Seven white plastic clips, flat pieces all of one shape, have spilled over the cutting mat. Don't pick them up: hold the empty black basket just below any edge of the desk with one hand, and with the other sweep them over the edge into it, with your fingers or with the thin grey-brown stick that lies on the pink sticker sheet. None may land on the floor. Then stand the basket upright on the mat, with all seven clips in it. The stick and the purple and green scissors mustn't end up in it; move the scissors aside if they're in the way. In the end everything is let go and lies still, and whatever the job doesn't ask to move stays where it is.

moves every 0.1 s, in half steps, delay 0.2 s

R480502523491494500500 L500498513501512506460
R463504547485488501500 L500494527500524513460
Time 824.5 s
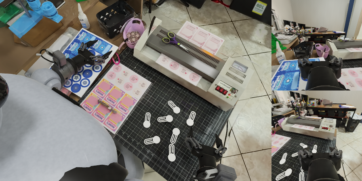C568 R564670280525557578595500470090e486628155 L468670373564528572575496434090e363646249

R463496549490488498500 L493490532502520513460e451500579
R464498546488488499500e626452471 L496490533503520512473e452494585
R456502552483486502500e714390460 L498498532501526515485
R455508539485484501500 L494494534502518513494
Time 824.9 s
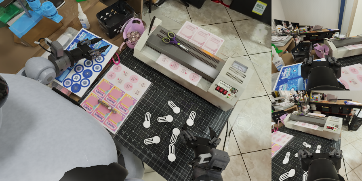C568 R559671288521564574597498475090e501626154 L468669376572534560564501423040e357646261

R453510536484486499500 L494492534503520512500
R454508548483488502500e695412555 L499496529501526515500
R457502540487486500500e656428558 L490494536502518514500
R460504537486486498500 L496492533502520513500e470468585
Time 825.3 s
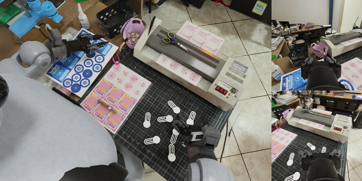C568 R550673297513573567599497484090e535610156 L468668382578541547549507413035e350643277

R450506544482486500500 L498496532500526513500e465456603
R463500538488488499500e615438596 L494494534502518513500
R461504530488490499500e576480584 L497498530502520513500
R448510531484488499500 L500498527501528515500
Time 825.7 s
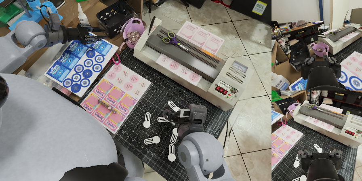C568 R542673305508579561600495493090e561601172 L467666388580547537536512407035e344637295

R452506534488488499500e561506595 L494494534502518513500
R443506534486486498500e565500617 L495498531501518511500
R431510533481486498500e570492642 L497502526498526514500e495440587
R441508526485488496500e557492624 L491498533502518513500e495444573
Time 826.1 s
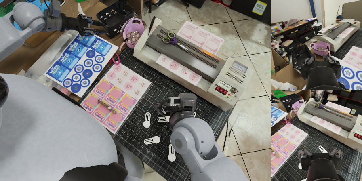C568 R534675309504583556600496497090e572599187 L468666391581554522518513403035e342629310

R435510522484486494500e549500630 L491498531502520514500
R429512518484486494500e535514628 L493504523499528516500
R449506513490490498500 L490496534502518513500
R451506508493494499460 L491500533501518511500
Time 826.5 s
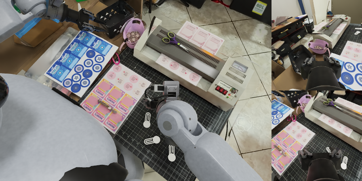C568 R519677313501588547600495506090e580602209 L466666397577563508498515401035e344621325

R443510505493494499460 L492506526500526513500
R446508504495494503460e506500573 L492500530501518511500
R450508502494496501472e507490579 L493500528501518511500
R442508503492494497484 L492504524500526513500
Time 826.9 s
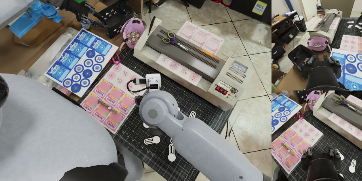C568 R510679314499590543599497510050e581606224 L465666401572569498483514402035e350618334

R447508501494494501493 L495500527501518511500
R450508502496496500500 L495500527501518511500
R441510502493496499500e488490599 L490506520500526513500
R445508500494494501500e490474591 L493502523500518509500e533474542
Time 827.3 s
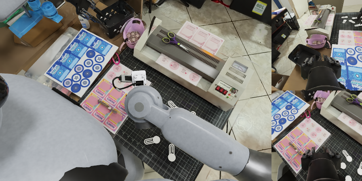C568 R500680314499592539599496512035e580606239 L462667404564575486466512407035e358617343

R458508505495494498500 L492504524501518511500e531466543
R440512500491494500500 L480510523502524517500
R450508502493496499500e474484581 L491504522501518511500
R454508502495496498500e474472579 L496504520500518509500
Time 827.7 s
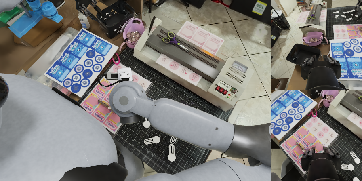C568 R487682314497594534599498517035e576605255 L460669408554581477450509414035e365613351

R455508504495494498500 L489508519499520512500e532432544
R452510501496494500500 L489506519500520513500e532422544
R475506503e480470547 L485506516501510511500
R478506500496498500500e483458548 L488504512500508509500
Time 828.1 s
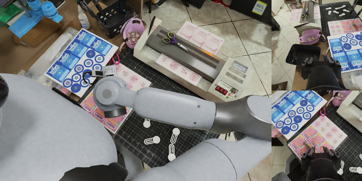C568 R477683315496595530598498520035e571603270 L459670410545584470438505422035e373605358

R482504504 L495504507499510507500
R479506503497498499500 L496502511501510506500
R482506500e482476533 L494502510500508504500
R485504501e482468533 L495502507500506504500
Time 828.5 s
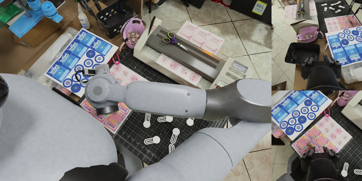C568 R472684314495596528598499522035e566598279 L457670412538586467432502427035e377597362

R490502503499498498500 L495504507500506504500
R491504500 L498502505500506504500
R489502501497500499500 L496502506
R489502501e486480522 L495500504501504502500
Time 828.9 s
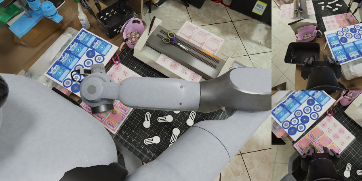C568 R470684314495596527597499523035e564595283 L456671413535587465429500429035e380594364

R493502503e489476519 L497500504
hold
Le506486504
Le506486504
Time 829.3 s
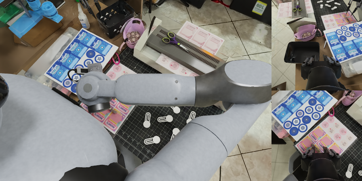C568 R468685314495596526597499522035e562594286 L456671414534587465428500430035e381591365

hold
hold
hold
hold
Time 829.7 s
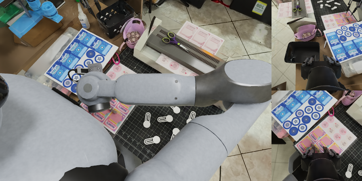C568 R468685314495596526597499522035e562593286 L456671414534587465428500430035e382590365

hold
hold
hold
hold
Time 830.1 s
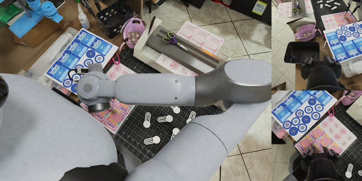C568 R468685314495596526597499522035e562593286 L456671414534587465428499430035e382590365

hold
R498504496500484500491 L503502496500502500491
R498506492500470500491 L506506495498502501491
R504508489499466498493 L507508492497500499494
R503508488500464500500 L505508491e504486503
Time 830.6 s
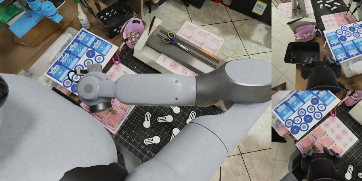C568 R468686314492596526595499533028e563592285 L457671414533587464428499431028e382590365

R502510490500464500500 L503510492e502480504
R504510489499466498500 L497510495498502501500
R502508490500466500500e500448504 L501508493
R505508491500466500500e497438508 L505508493497500499500
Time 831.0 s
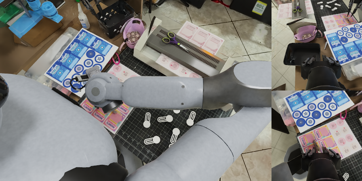C568 R467688311485596522581500559027e565587283 L458673412534586463428499431027e383588366

R512506497501480497500 L503508492
R506508495501482497500 L503508492e504484503
R501508493502472499500e488456512 L504508494e504480503
R504506494499480498500e482442518 L497506495498502501500
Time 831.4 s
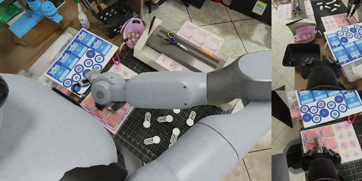C568 R467689310482596520571499571027e565580284 L459674411536585462428500430027e384588366

R510506497501478497500 L504506494
R504508494500472500500 L504506494
R505506496499480498500e480454514 L502508495e503486501
R504502500501494497500e477456518 L500504496e503486501
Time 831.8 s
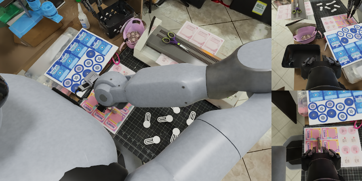C568 R467690308478596515556499583027e562573286 L460674411536585462428499431027e385586366

R506500504 L495502498
hold
hold
hold
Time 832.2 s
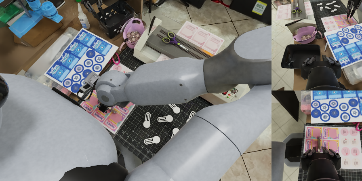C568 R467690308479597515554498584027e560568287 L460675410536585461428499431027e385585367

R500502500 L501504497
R500506500 L503508496
R502508499e476466516 L502510495
R500510500e468458522 L503514492
R508508503 L503512492
R504508500 L504514494e505488502
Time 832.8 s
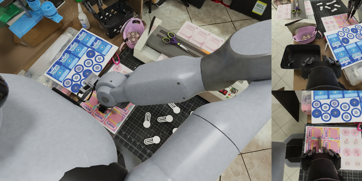C568 R467692308478596515554499584027e558566289 L461676410536585462428499431027e385584367

R501508502e486486509 L504514494e508486503
R499506503e483484510 L502512495
R504506503 L505508496
R503508501 L507508492
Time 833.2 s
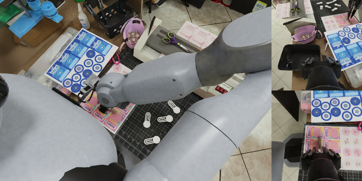C568 R467693308479596515553498585027e555563291 L461678409535585462428499431027e386584367

R501508502 L505510493
R500508500 L505514491
R499508503 L504514494e508490503
R498508501 L505512493e508488503
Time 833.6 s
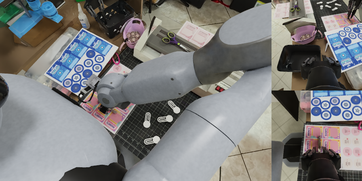C568 R467694308479597515554498584027e554563292 L462680408536585462428499431027e387583367

R499508503 L500506496
R501510502
R501510502
R500510500
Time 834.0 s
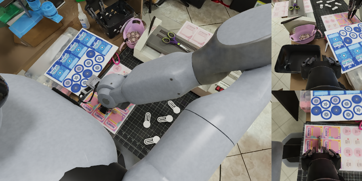C568 R467696308479597515554498584027e554564292 L462681407535585461427499431027e388583367

R501510502
R501510502 Le505486502
R500500500
L500500500
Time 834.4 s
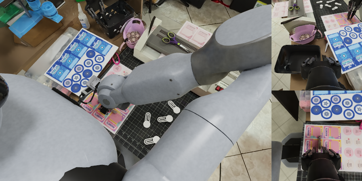C568 R467696308479596515553498585026e554564293 L463681407536585461428499431027e388582367

R500498500
hold
R500494500 L501500497499500498473
R500488500 L502500499499498498473
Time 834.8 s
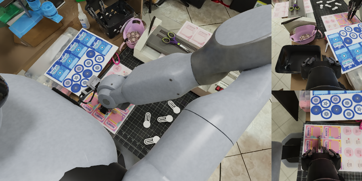C568 R467696308479597515554499584026e554564292 L463681407535585461427499431022e388581368

R499488503501500502474 L501500502500498500483
R497494504501500502474
R498498501500498500483
R496498502500498500493
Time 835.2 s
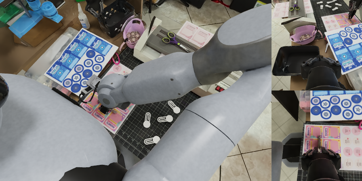C568 R468695308479597515554499584008e554563292 L463681407536585461428499431004e388581368

R496498502500500500493
R497498504503500501493
R499484503 L500486500
R499472498 L500472500
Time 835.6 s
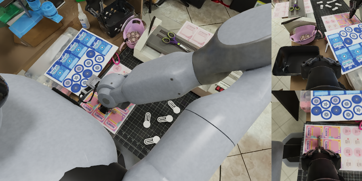C568 R467694308479596516553498585008e555562291 L463681407536585461428499431004e388580368

R536452496 L500442500
R572442492 L500422500
R594438493503494501493e542400398 L504410503
R591440487503486505493e531396388 L505410502
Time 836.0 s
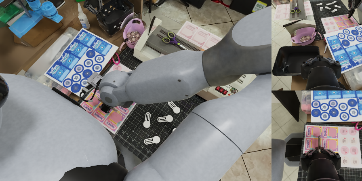C568 R474686308478596516553498585008e559554282 L462672407535585461428498431004e386577367

R597438489505482506493 L504418500
R598440491505484506493 L503426501
R559464494502492504493 L503458501
R522490500e497482479 L503484501
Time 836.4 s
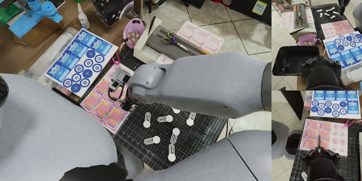C568 R491673305470594515541499591008e565539263 L463656407535585461428498431004e383571366

Re493492503
hold
hold
hold
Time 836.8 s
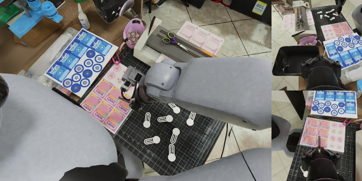C568 R494672305470594515541499591008e567535255 L463654407536585462428499431004e381570365

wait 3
R516500501501500502493 L489498472500508500497
R529502501502500504493 L479498443498514501497
R538504502502502504493 L475496430498516501497
R524502500 L485498454500510500497
R525502501502502504493 L485498454500510500497
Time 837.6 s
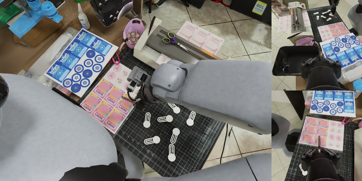C568 R499672305468594516541498591008e568536251 L459654398532585458423498436004e376569363

R529502501 L479500441501514502497e472478483
R540504501503502505493 L473500429499518503497e466476481
R523502502 L482498453498512501497
R527504500 L486500453500512500497
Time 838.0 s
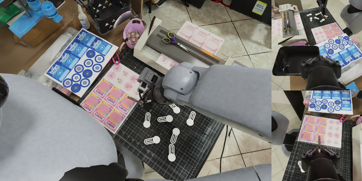C568 R504673305466592517541498591008e570536247 L456654388528585456418497443004e371567360

R529502500502500504493 L485500441501514502497
R538504502503500505493 L483498424498518501497
R525504501 L490498452500512500497e489480490
R526502503501502502493 L495500453500512500497e497476493
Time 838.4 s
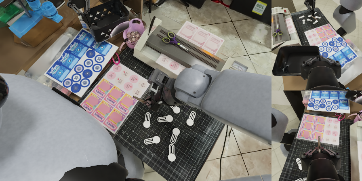C568 R510673305463591519541498591008e572537242 L452653376524585452413497451004e367565358

R529502501502500504493 L497500439501516502497
R540504501503502505493e514518464 L500502422498522501497
R527502500e512516474 L499502452498514501497
R524502500 L504502454500514500497
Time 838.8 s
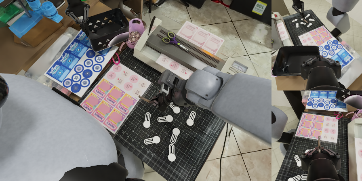C568 R515674306461590520542498591008e573539238 L452653365518585450408496460004e365562356

R529504500502500504493 L513502443500518500497e515478504
R538504502503500505493 L519502424498522501497e525472506
R527504500 L511502453501514502497
R525504501501500502493 L514504456500514500497
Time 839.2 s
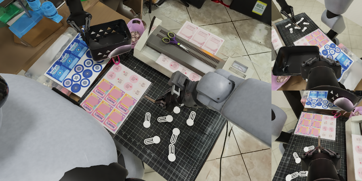C568 R521674306458588521542498591008e575541233 L454654354513584448405496470004e366561357

R529502500502500504493 L523506447500518500497
R539504499501502506493e511522472 L531506430498524501497e551474518
R526504499e508518480 L520504455498514501497e538472510
R526504503502502504493 L517504456500514500497
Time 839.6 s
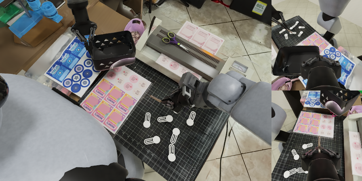C568 R527674306456587522542499591008e576543230 L459654343507584446402496481004e372557359

R528502502 L523504447500518500497
R538506502502500504493 L531504430498524501497
R524504500 L521504457498514501497
R526506499502502504493 L520504457500514500497
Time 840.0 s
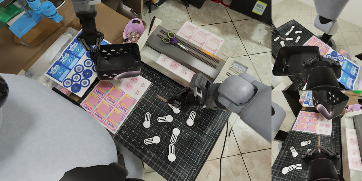C568 R533675307454585524543498590008e577546227 L463655332500583445400496494004e382554361

R528504498 L528506447500518500497
R539508497500502504493 L533506429498522501497
R524504500e506518490 L520506455498514501497
R526506499502500504493e507520488 L521506457498514501497e554488505
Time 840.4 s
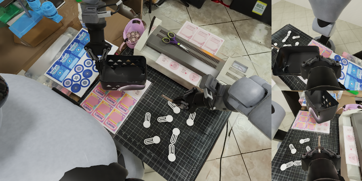C568 R538675307452584525543498590008e578548225 L469656322494583445400496505004e392552364

R528502502503500505493 L530508448498518501497e570490507
R539504503503500505493 L534510437498522501497
R525502501 L520506459497514499497
R525504501502500504493 L523508460497512499497
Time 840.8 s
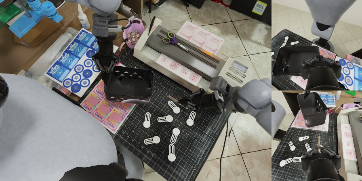C568 R544676307449582526543498590008e579551224 L474657312487582445402495517004e404551365

R528504502 L533510449498516501497
R539506503503500505493 L540512434498522501497
R523502502e506518495 L526508461498514501497
R498508501501494502493 L527510463498512501497
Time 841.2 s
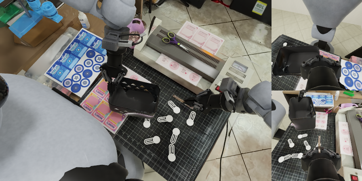C568 R549676307446580527542498591008e580552225 L479659303481582445404495527004e415552365

R473508500501488502493 L536512454498516501497
R466508499501484502493 L543514437496522500497
R478506500499490503493 L528510462497512499497e551528495
R473504500499492503493 L528510462498512501497e548534495
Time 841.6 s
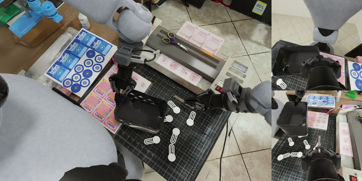C568 R547678307444579524537498593008e581554226 L485661294474580446407495538004e429555364

R466504499500490500493e502508508 L536514454496516502497
R459504498500488500493 L546516438496520500497
R469502499501492502493 L529510464497512499497
R471504499500492500493 L522508458498512501497e545538487
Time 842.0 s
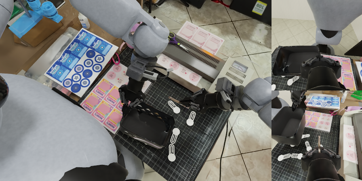C568 R541678307442579520531499595008e581555229 L491663285468579448412495547004e442562361

R464504499500490500493 L523512447496514502497e555550480
R457504498500488500493 L530514424494518501497
R472504498500492500493 L520510457498510501497
R472504498499492503493 L503508456498506501497
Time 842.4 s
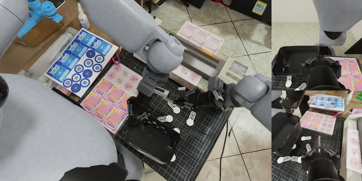C568 R536679307441579517525498597008e581555232 L495665274462577449417496556004e452568358

R466504499500490500493 L491508444496506502497e520540490
R459506498500488500493 L483508424496510502497e519582493
R470502497500492500493e503510505 L488504448496506502497
R472504498499492503493e503512505 L481498447494502501497
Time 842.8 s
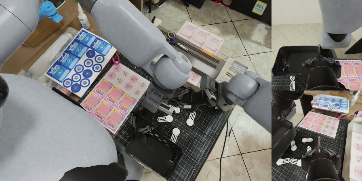C568 R530680307440579513519498598008e581555236 L494667263459577451420495560004e458576355

R466504499499490503493 L471502445
R459504498500488500493 L458502431496502502497
R472502498500492500493 L473500453
R470502497500492500493 L474504455
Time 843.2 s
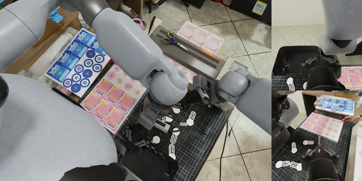C568 R524681306439579509513499599008e580556239 L488668253458575450420495560004e458588354

R463504498500490500493 L471510445497500499497
R457504498501488502493 L458510431494502501497
R456512497500488500493 L470534450
R454520496500486500493 L482556467500502500497e484596472
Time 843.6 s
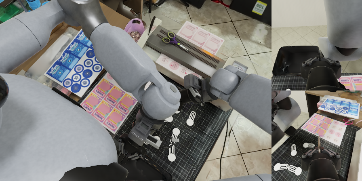C568 R519682306439579506508499600008e580556244 L483670245458575449420496560004e457600352

R461516497498488501493e500522524 L489552481e487572477
R479526497e504530513 L496552482499498498497e492546484
R493538499 L504566494e494530487
R497538499 L497560499504500500497
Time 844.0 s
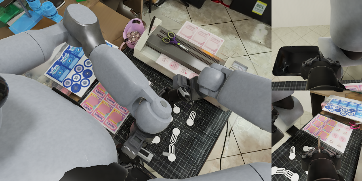C568 R512686306439579501501499600008e579559249 L481680240459576450420497560004e454616348

R497526499 L497560499
R498518501 L500560496502500499497e493528486
R500516500 L498560496504500498497
R502510499 L497532495
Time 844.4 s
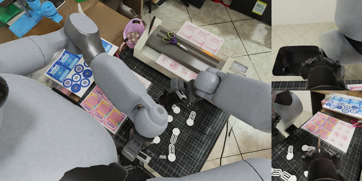C568 R511691306438579501501499600008e580563251 L481692240460578452420496560004e453622346

R504512498 L500526500e501502497
R504514498 L505530506503500496497e502500499
R504516498 L504532509
R504514498 L503524505
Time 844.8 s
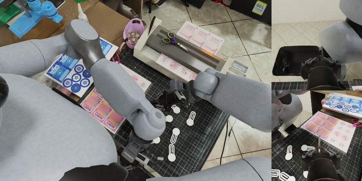C568 R511693306438578501501499600008e580564252 L481699240461579452420496560004e451625344

R504512498 L504520505
R504508498 L505512506
R503506496e504508494 L506504508502500499497
R503506496e504508494 L508502512
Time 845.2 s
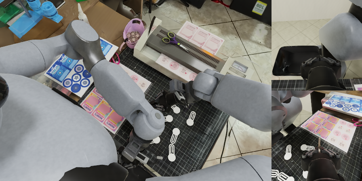C568 R511694306438578501501499600008e580565253 L482702241461579453420496560004e451626344

R503506496 L509502514
R503504496 L511502513
R503504496 L508502512502500499497e507484505
R503504496 L505500506e507486505
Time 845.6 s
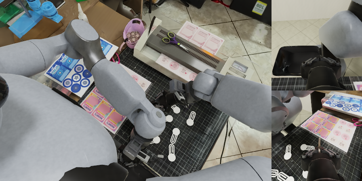C568 R511694306438579502501499600008e580566252 L483702243461580454420496560004e452625344

R503504496 L502502504
R503504496
R503504496
R503504496
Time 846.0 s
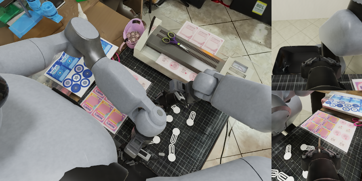C568 R511694306438579502501499600008e580566252 L484702244461580454420496560004e452624345

R503504496
R501504497
R501502497
R503502496
R503502496 L504500505
R501502497 L506500508
R501502497 L505500506
R501502497 L504498505
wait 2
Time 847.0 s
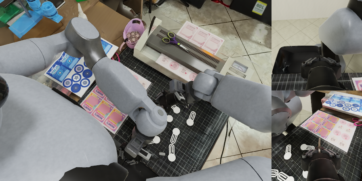C568 R511694306438579502501499600008e580566252 L484703245461580454420496560004e452624345

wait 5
R501502497500500500506
R501500497
R502500486500498500500
R502500472500494500500
R502500453500492500500
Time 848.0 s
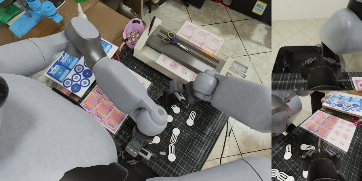C568 R512694306439579502501498600008e580566251 L484702245461580454420496560004e452624345

R501500437498492501500
R501500428
R502500426e512504432
R502498426e513508421
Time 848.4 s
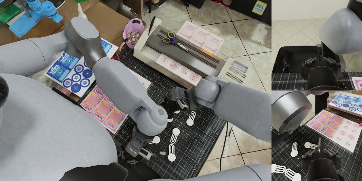C568 R513694296439579499496498600008e582565244 L484702245461580454420496560004e452624345

R501498424498502501500
R499498425498506501500
R499498428498510501500
R495498429499514503500
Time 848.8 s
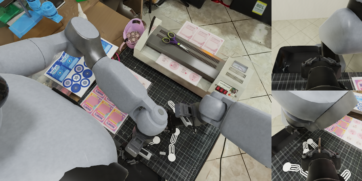C568 R515694282439579500498498600008e583566228 L484702245461580454420496560004e452624345

R493498430501516502500
R490498429500520500500e475534355
R486498429498522501500e453556327
R481498432499528503500
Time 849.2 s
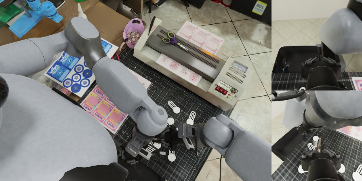C568 R515694266440580509512498599008e579571202 L484702245461580454420496560004e452624345

R478498435500532504500
R470498448502534504500
R500500500500500500500
R500500500500500500500
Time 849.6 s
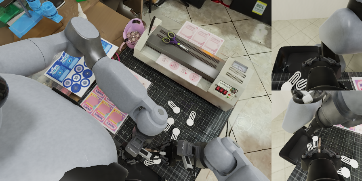C568 R516694260442581513519498598008e572579183 L484702245461580454420496560004e452624345

R526502499500494491500
hold
hold
hold
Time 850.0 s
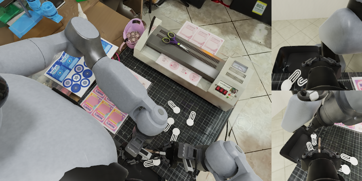C568 R516694260442581513520499598008e569583178 L484702245461580454420496560004e452624345

R497500499500500504500
R497498499502500508500
R497500493501506506500
R493500486501512502500e447550435
R484498476500516500500
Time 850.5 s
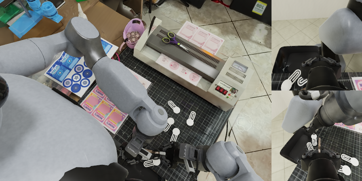C568 R515694259440579514521499598008e566585174 L484702245461580454420496560004e452624345

R476498465498518501500
R474498464501520502500
R474498464501520502500
R478498468500518500500
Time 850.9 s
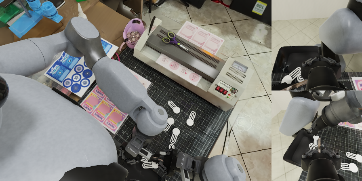C568 R512694253442579522533498594008e552593161 L484702245461580454420496560004e452624345

R500500500500500500500
R500500500500500500500
R522502509504500494500
R499500498
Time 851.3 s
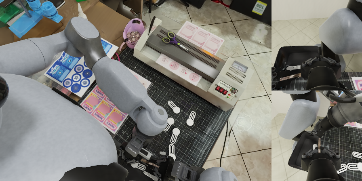C568 R512694252444579523535498594008e544594155 L484702245461580454420496560004e452624345

hold
hold
R515482522
R529466546499500503500
R546472564
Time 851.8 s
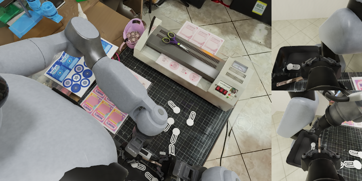C568 R512694252444579523537499593008e547594157 L484702245461580454420496560004e452624345

R554488561e581466563
R554494556e582452569
R533496533
R534498535500502500500
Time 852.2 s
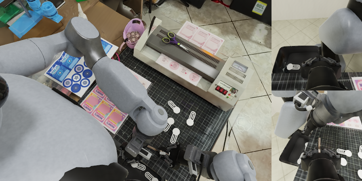C568 R521690264443579524537499593008e559590167 L484702245461580454420496560004e452624345

R540498547
R556498557
R536500534
R536500534
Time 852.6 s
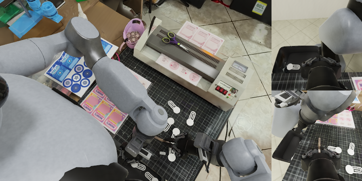C568 R530689273443579524538499592008e571581181 L484702245461580454420496560004e452624345

R542500546501504502500e531470560
R557500555e531474569
R535500536
R537500540
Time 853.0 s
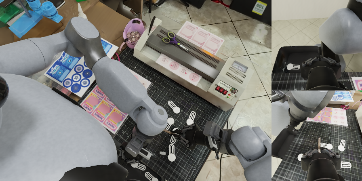C568 R536690280443578524539500592008e577574192 L484702245461580454420496560004e452624345

R541500549
R557500564
R538500542502502499500e510500535
R539502539e507506528
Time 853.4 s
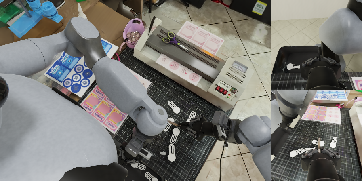C568 R544690289443578524539500592008e581572203 L484702245461580454420496560004e452624345

R542502546502504499500
R551500560
R533498542
R529500533
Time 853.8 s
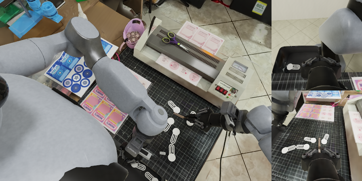C568 R552691297444579526541499591008e583571211 L484702245461580454420496560004e452624345

R526500532
R525498534
R520498528
R516498524
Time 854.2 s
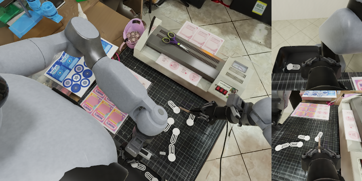C568 R558692302445579526541499591008e584572218 L484702245461580454420496560004e452624345

R512496521e502510508
R509496518e502510504
R509496518
R510496515
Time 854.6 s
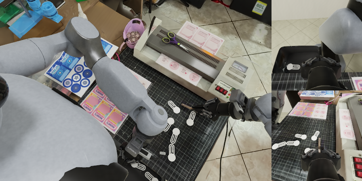C568 R561692305445579526541499591008e584573222 L484702245461580454420496560004e452624345

R509494518
R508496516503502501500
R502496513
R498496510
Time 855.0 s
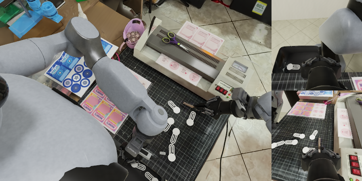C568 R563692306445579526542499591008e584573223 L484702245461580454420496560004e452624345

R498494510
R497494508
R497494508
R499496507
R500498504
hold
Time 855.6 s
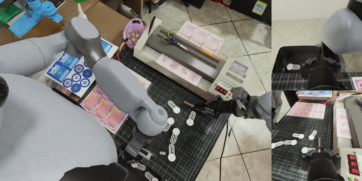C568 R562692307445579527542499591008e584573223 L484702245461580454420496560004e452624345

hold
hold
R500508500
R501516502
R500516500
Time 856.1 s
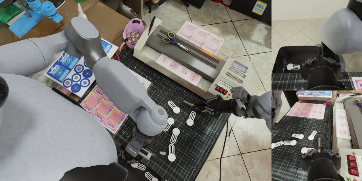C568 R563693308445579527542498591008e584574224 L484702245461580454420496560004e452624345

R500510500
R495502489498508501500
R491500477498514501500
R479498457499520503500
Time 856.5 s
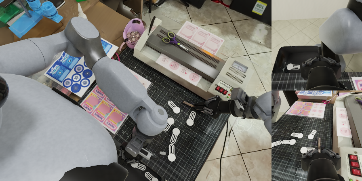C568 R563694308445579528544498590008e584574221 L484702245461580454420496560004e452624345

R469500444501526502500
R459500438501528502500e475516379
R451498439499526503500
R447496445499522503500
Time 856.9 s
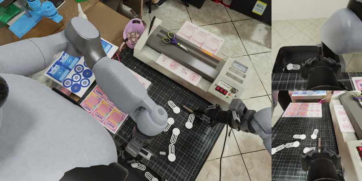C568 R559695298452579538560498580008e581575205 L484702245461580454420496560004e452624345

R445496446501520502500
R446496448501518502500
R445496449501516502500
R443496454501514502500
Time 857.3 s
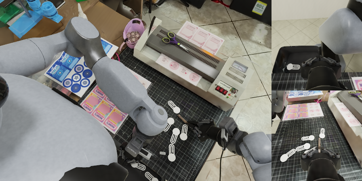C568 R551694287458579545572499569008e572580184 L484702245461580454420496560004e452624345

R440496453501512502500
R440498453501508502500
R441498455501506502500e455490453
R442496457e462480463
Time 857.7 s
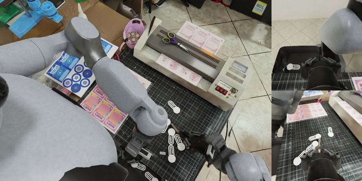C568 R541694277462579549578499563008e561583168 L484702245461580454420496560004e452624345

R440498453
R443498454
R442498457
R440498453498494501500
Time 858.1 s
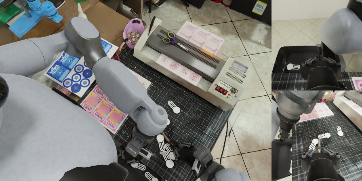C568 R531694269463579550579498561008e553580160 L484702245461580454420496560004e452624345

R438498454498492501500e476472483
R440498453501488502500e484468490
R442498453501486502500
R450498455498486501500
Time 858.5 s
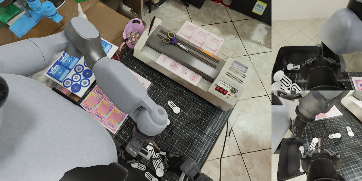C568 R520694259460579548575498566008e546577155 L484702245461580454420496560004e452624345

R451498459498486501500
R459498466499486503500
R465498473499488503500e504482505
R502490504500494500500e517492512
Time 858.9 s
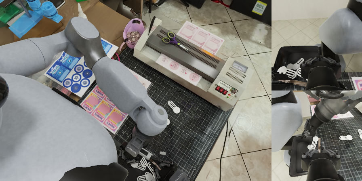C568 R511694251456579543568499573008e544573154 L484702245461580454420496560004e452624345

R532480534
R541482538
R541488545
R542492555
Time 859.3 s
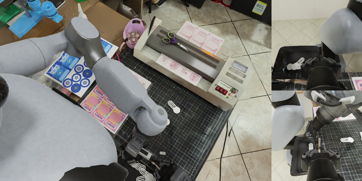C568 R514691255455579542567499574008e547573156 L484702245461580454420496560004e452624345

R543492562
R540496561500500500500
R538498561e555508551
R539498563501502497500e554506552
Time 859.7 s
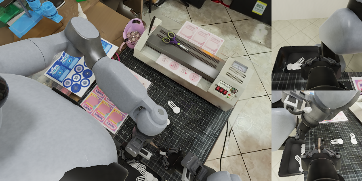C568 R522690266454578542567500574008e556576163 L484702245461580454420496560004e452624345

R538500561
R537500562
R540500565500502500500
R540502565
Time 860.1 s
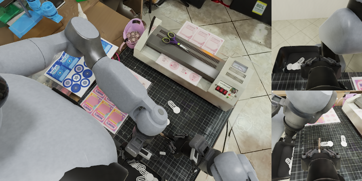C568 R529689279455578543568499573008e565579173 L484702245461580454420496560004e452624345

R542504564
R540504565499502498500
R540504565
R540506565501502497500
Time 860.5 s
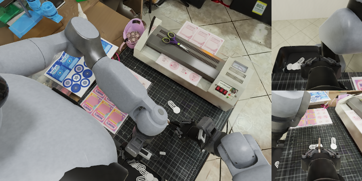C568 R536690292455578543569500572008e573581185 L484702245461580454420496560004e452624345

R539506559
R527504538
R522502532500502500500e508516521
R518502529e507516519
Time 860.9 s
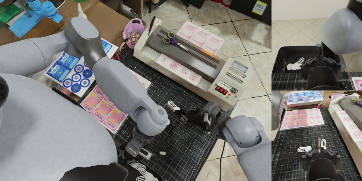C568 R543691304457579544570499572008e578583195 L484702245461580454420496560004e452624345

R516504530
R513504523
R510502517
R511502513
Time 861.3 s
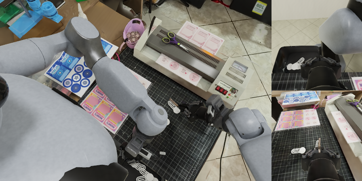C568 R545691309457578544570499571008e580585199 L484702245461580454420496560004e452624345

R509502514
R508500512
R505500511500502500500
R508500512
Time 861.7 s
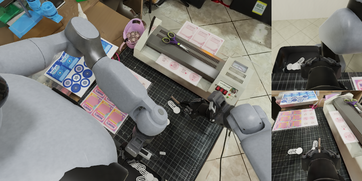C568 R547692311457579544570499571008e581585201 L484702245461580454420496560004e452624345

R505500511
R504500505
hold
hold
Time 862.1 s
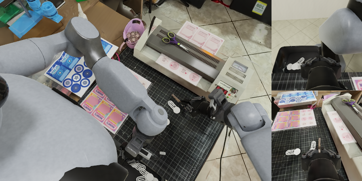C568 R548692313457578545571499570008e581585203 L484702245461580454420496560004e452624345

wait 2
R503508501
R506516499
R503516496
R500512496
R489508490498494501500
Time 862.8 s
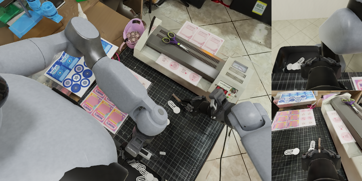C568 R549693313457578545571499570008e581586204 L484702245461580454420496560004e452624345

R481506483498488501500
R467504469500482500500
R459502460500476500500
R453500452498474501500
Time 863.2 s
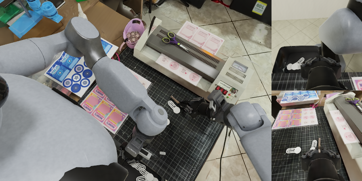C568 R546694310454578542566498575008e581586204 L484702245461580454420496560004e452624345

R453500452500474500500
R454500446500476500500
R455500444498478501500
R458500445498482501500e491504471
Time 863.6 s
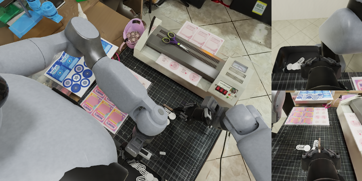C568 R536694299447579531549499587008e580585200 L484702245461580454420496560004e452624345

R458500445500484500500e489506468
R459500442501486502500
R459498442501486502500
R463500440498488501500
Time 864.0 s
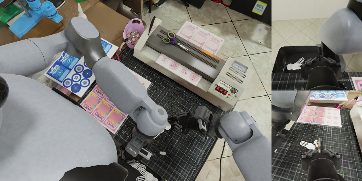C568 R530694290444579526541498591008e579585196 L484702245461580454420496560004e452624345

R461500437498490501500
R461500437499494503500
R461500437499496503500
R463502438
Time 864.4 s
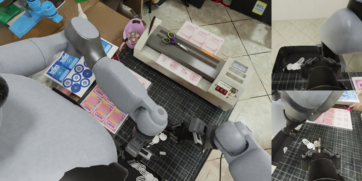C568 R524694278443579523535498594008e575583188 L484702245461580454420496560004e452624345

R463500438
R463500438
R463500438498502501500
R463500438498506501500
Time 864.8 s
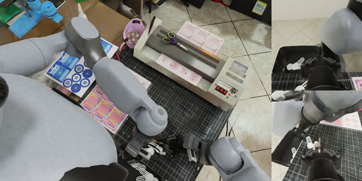C568 R518694266443579522534499594008e570580179 L484702245461580454420496560004e452624345

R463498438499508503500
R464498444499508503500
R467500449501510502500e474460475
R471498458501508502500e481462484
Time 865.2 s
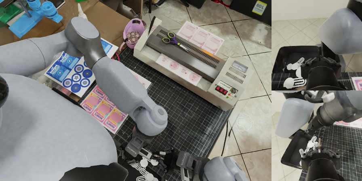C568 R512694254444579526540498592008e563573171 L484702245461580454420496560004e452624345

R477498462498506501500
R505480502
R528462526
R559448540502506499500
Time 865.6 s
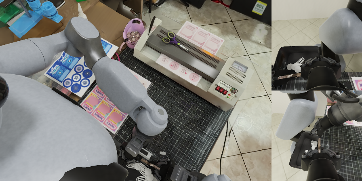C568 R510692250444578527543500590008e559569166 L484702245461580454420496560004e452624345

R575444533501510497500
R585442524501512497500
R586440523501514497500
R587440520501514497500
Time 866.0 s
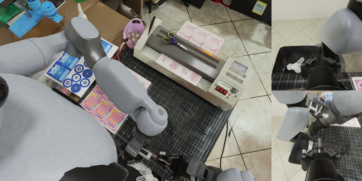C568 R522681256445578530548500588008e555568163 L484702245461580454420496560004e452624345

R587440520501514497500e485486492
R555466513501508497500e495488498
R521492503
hold
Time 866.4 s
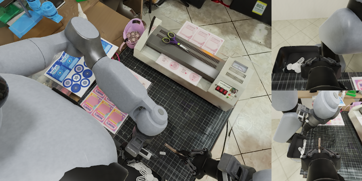C568 R537671259449579535556499583008e552566161 L484702245461580454420496560004e452624345

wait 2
R517518516 L493500490
R533534535 L489500481
R539542544 L483498475
R540544541 L484482476496500502497
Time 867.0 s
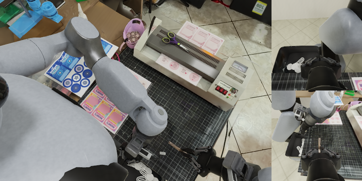C568 R540674263449579535555499584008e556568164 L484703244462580454420496560004e452624345

R542544542 L489466481495500503497
R541542540 L492462484
R540544541 L497448493496502502497e511472513
R540546541 L499430498495502503497
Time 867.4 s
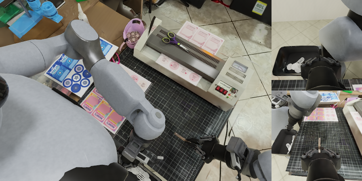C568 R548682272449579534555499584008e565575173 L481698241460579453420496559004e452625344

R533540533 L504436500
R527534520 L504436498496500500497e516454519
R522534514 L500430500495500503497e517444521
R516528510 L503442507
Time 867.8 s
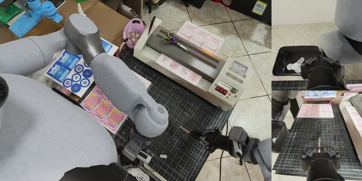C568 R555689279449579535555499584008e571581181 L481685240458576449420496560004e453619347

R508518503 L508442512
R504510498 L511436519
R499508498 L516446519e513434518
R499506498501500502520 L524476535503500496497e512428521
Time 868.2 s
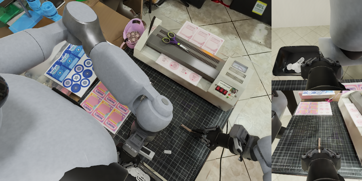C568 R557693280449579535555499583008e573583184 L482673242458575449420496560004e455610350

R499504498501500502520 L533500560508502494497
R499502498500502500516 L541506567511500495497
R497500499500500500505 L543508566510498493497e502446513
R496500497 L544508563509498491497e503440512
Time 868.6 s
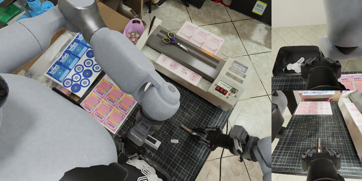C568 R557694280449579535556499583027e573583184 L489670253460578452420496560004e456599354

L541512571511500495497
L527508542507500497497
R505484497 L528510540507498497497
R512466492 L531512552506500495497e504458503
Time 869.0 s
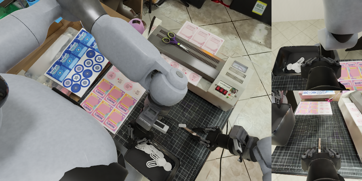C568 R557694280449578535555499583027e573582184 L495672263463582456420496560004e456591355

R516458497 L538516561508498494497e505452502
R523448493 L527528547507498497497
R529438486 L515542526
R527452492 L507534510
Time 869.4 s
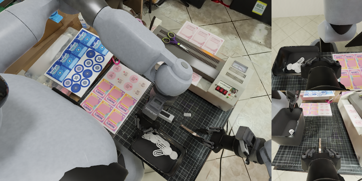C568 R559687277448578534555500584027e571581181 L501675272466585460420497560004e456587356

R528456489 L503518501
R533448480 L501508497e509488496
R539450484 L499508498e509484496
R539450484 L499504503503500501523
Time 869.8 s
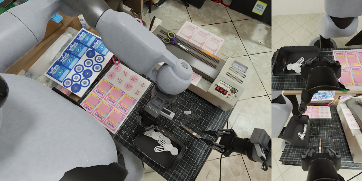C568 R564677273448578534555500584027e569578177 L502679273466585459420497559004e457588355

R539444479 L500502500502500499523
R541450483e489480487 L502500499500500500519
R522474494e496484495 L507478510500502500505
R507494497 L517456521
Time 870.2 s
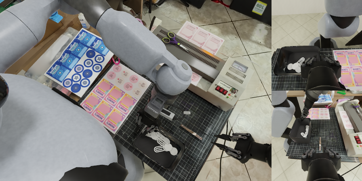C568 R571667269448578535555499583027e566576174 L502679274466585460420496560025e458585355

L525442530
R503496501 L521440534
L506442541e483442510
L498448541e478436510
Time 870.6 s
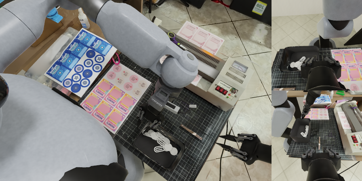C568 R572667269449578535555499583027e566575174 L505668279465585460420496560025e456579356

L490460540
L485468529
L488474521
L491478518e488454499
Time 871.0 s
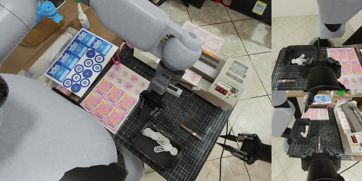C568 R572666269449578535555499583027e566575174 L503661286466585460420496560025e453571358

L493482512e493450495
L493488517
L492492511
L494492510
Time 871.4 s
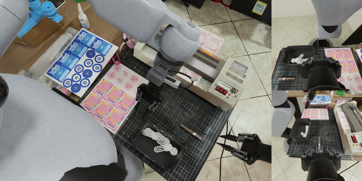C568 R572666269449578535555499583027e566575174 L502657288466585460420497560025e450565358

L493492508e497468495
L495490507e498462492
L494494512
L495498504
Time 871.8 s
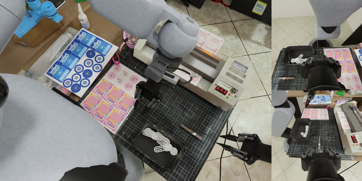C568 R572666269449578535555499583027e566575174 L501655290466585460420497560025e449561358

L496500500
hold
hold
hold
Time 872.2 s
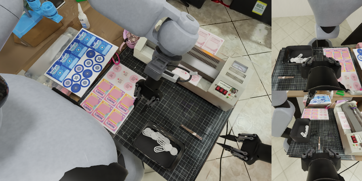C568 R572666269449578535555499583027e566575174 L501655290466585460420496560025e449559358

hold
hold
hold
hold
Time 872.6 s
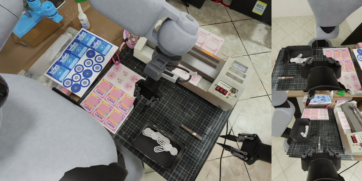C568 R572666269449578535555499583027e566575174 L501655291466585460420496560025e449559358

hold
hold
hold
hold
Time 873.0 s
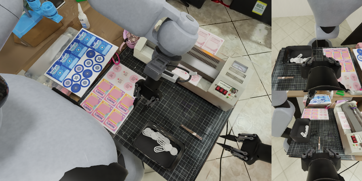C568 R572666269449578535555499583027e566575174 L501655291466585460420496560025e449559358

hold
hold
hold
hold
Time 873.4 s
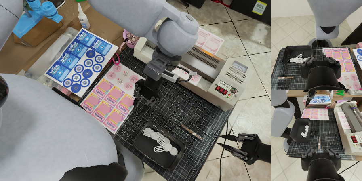C568 R572666269449578535555499583027e566575174 L501655291466585460420496560025e449559358

done
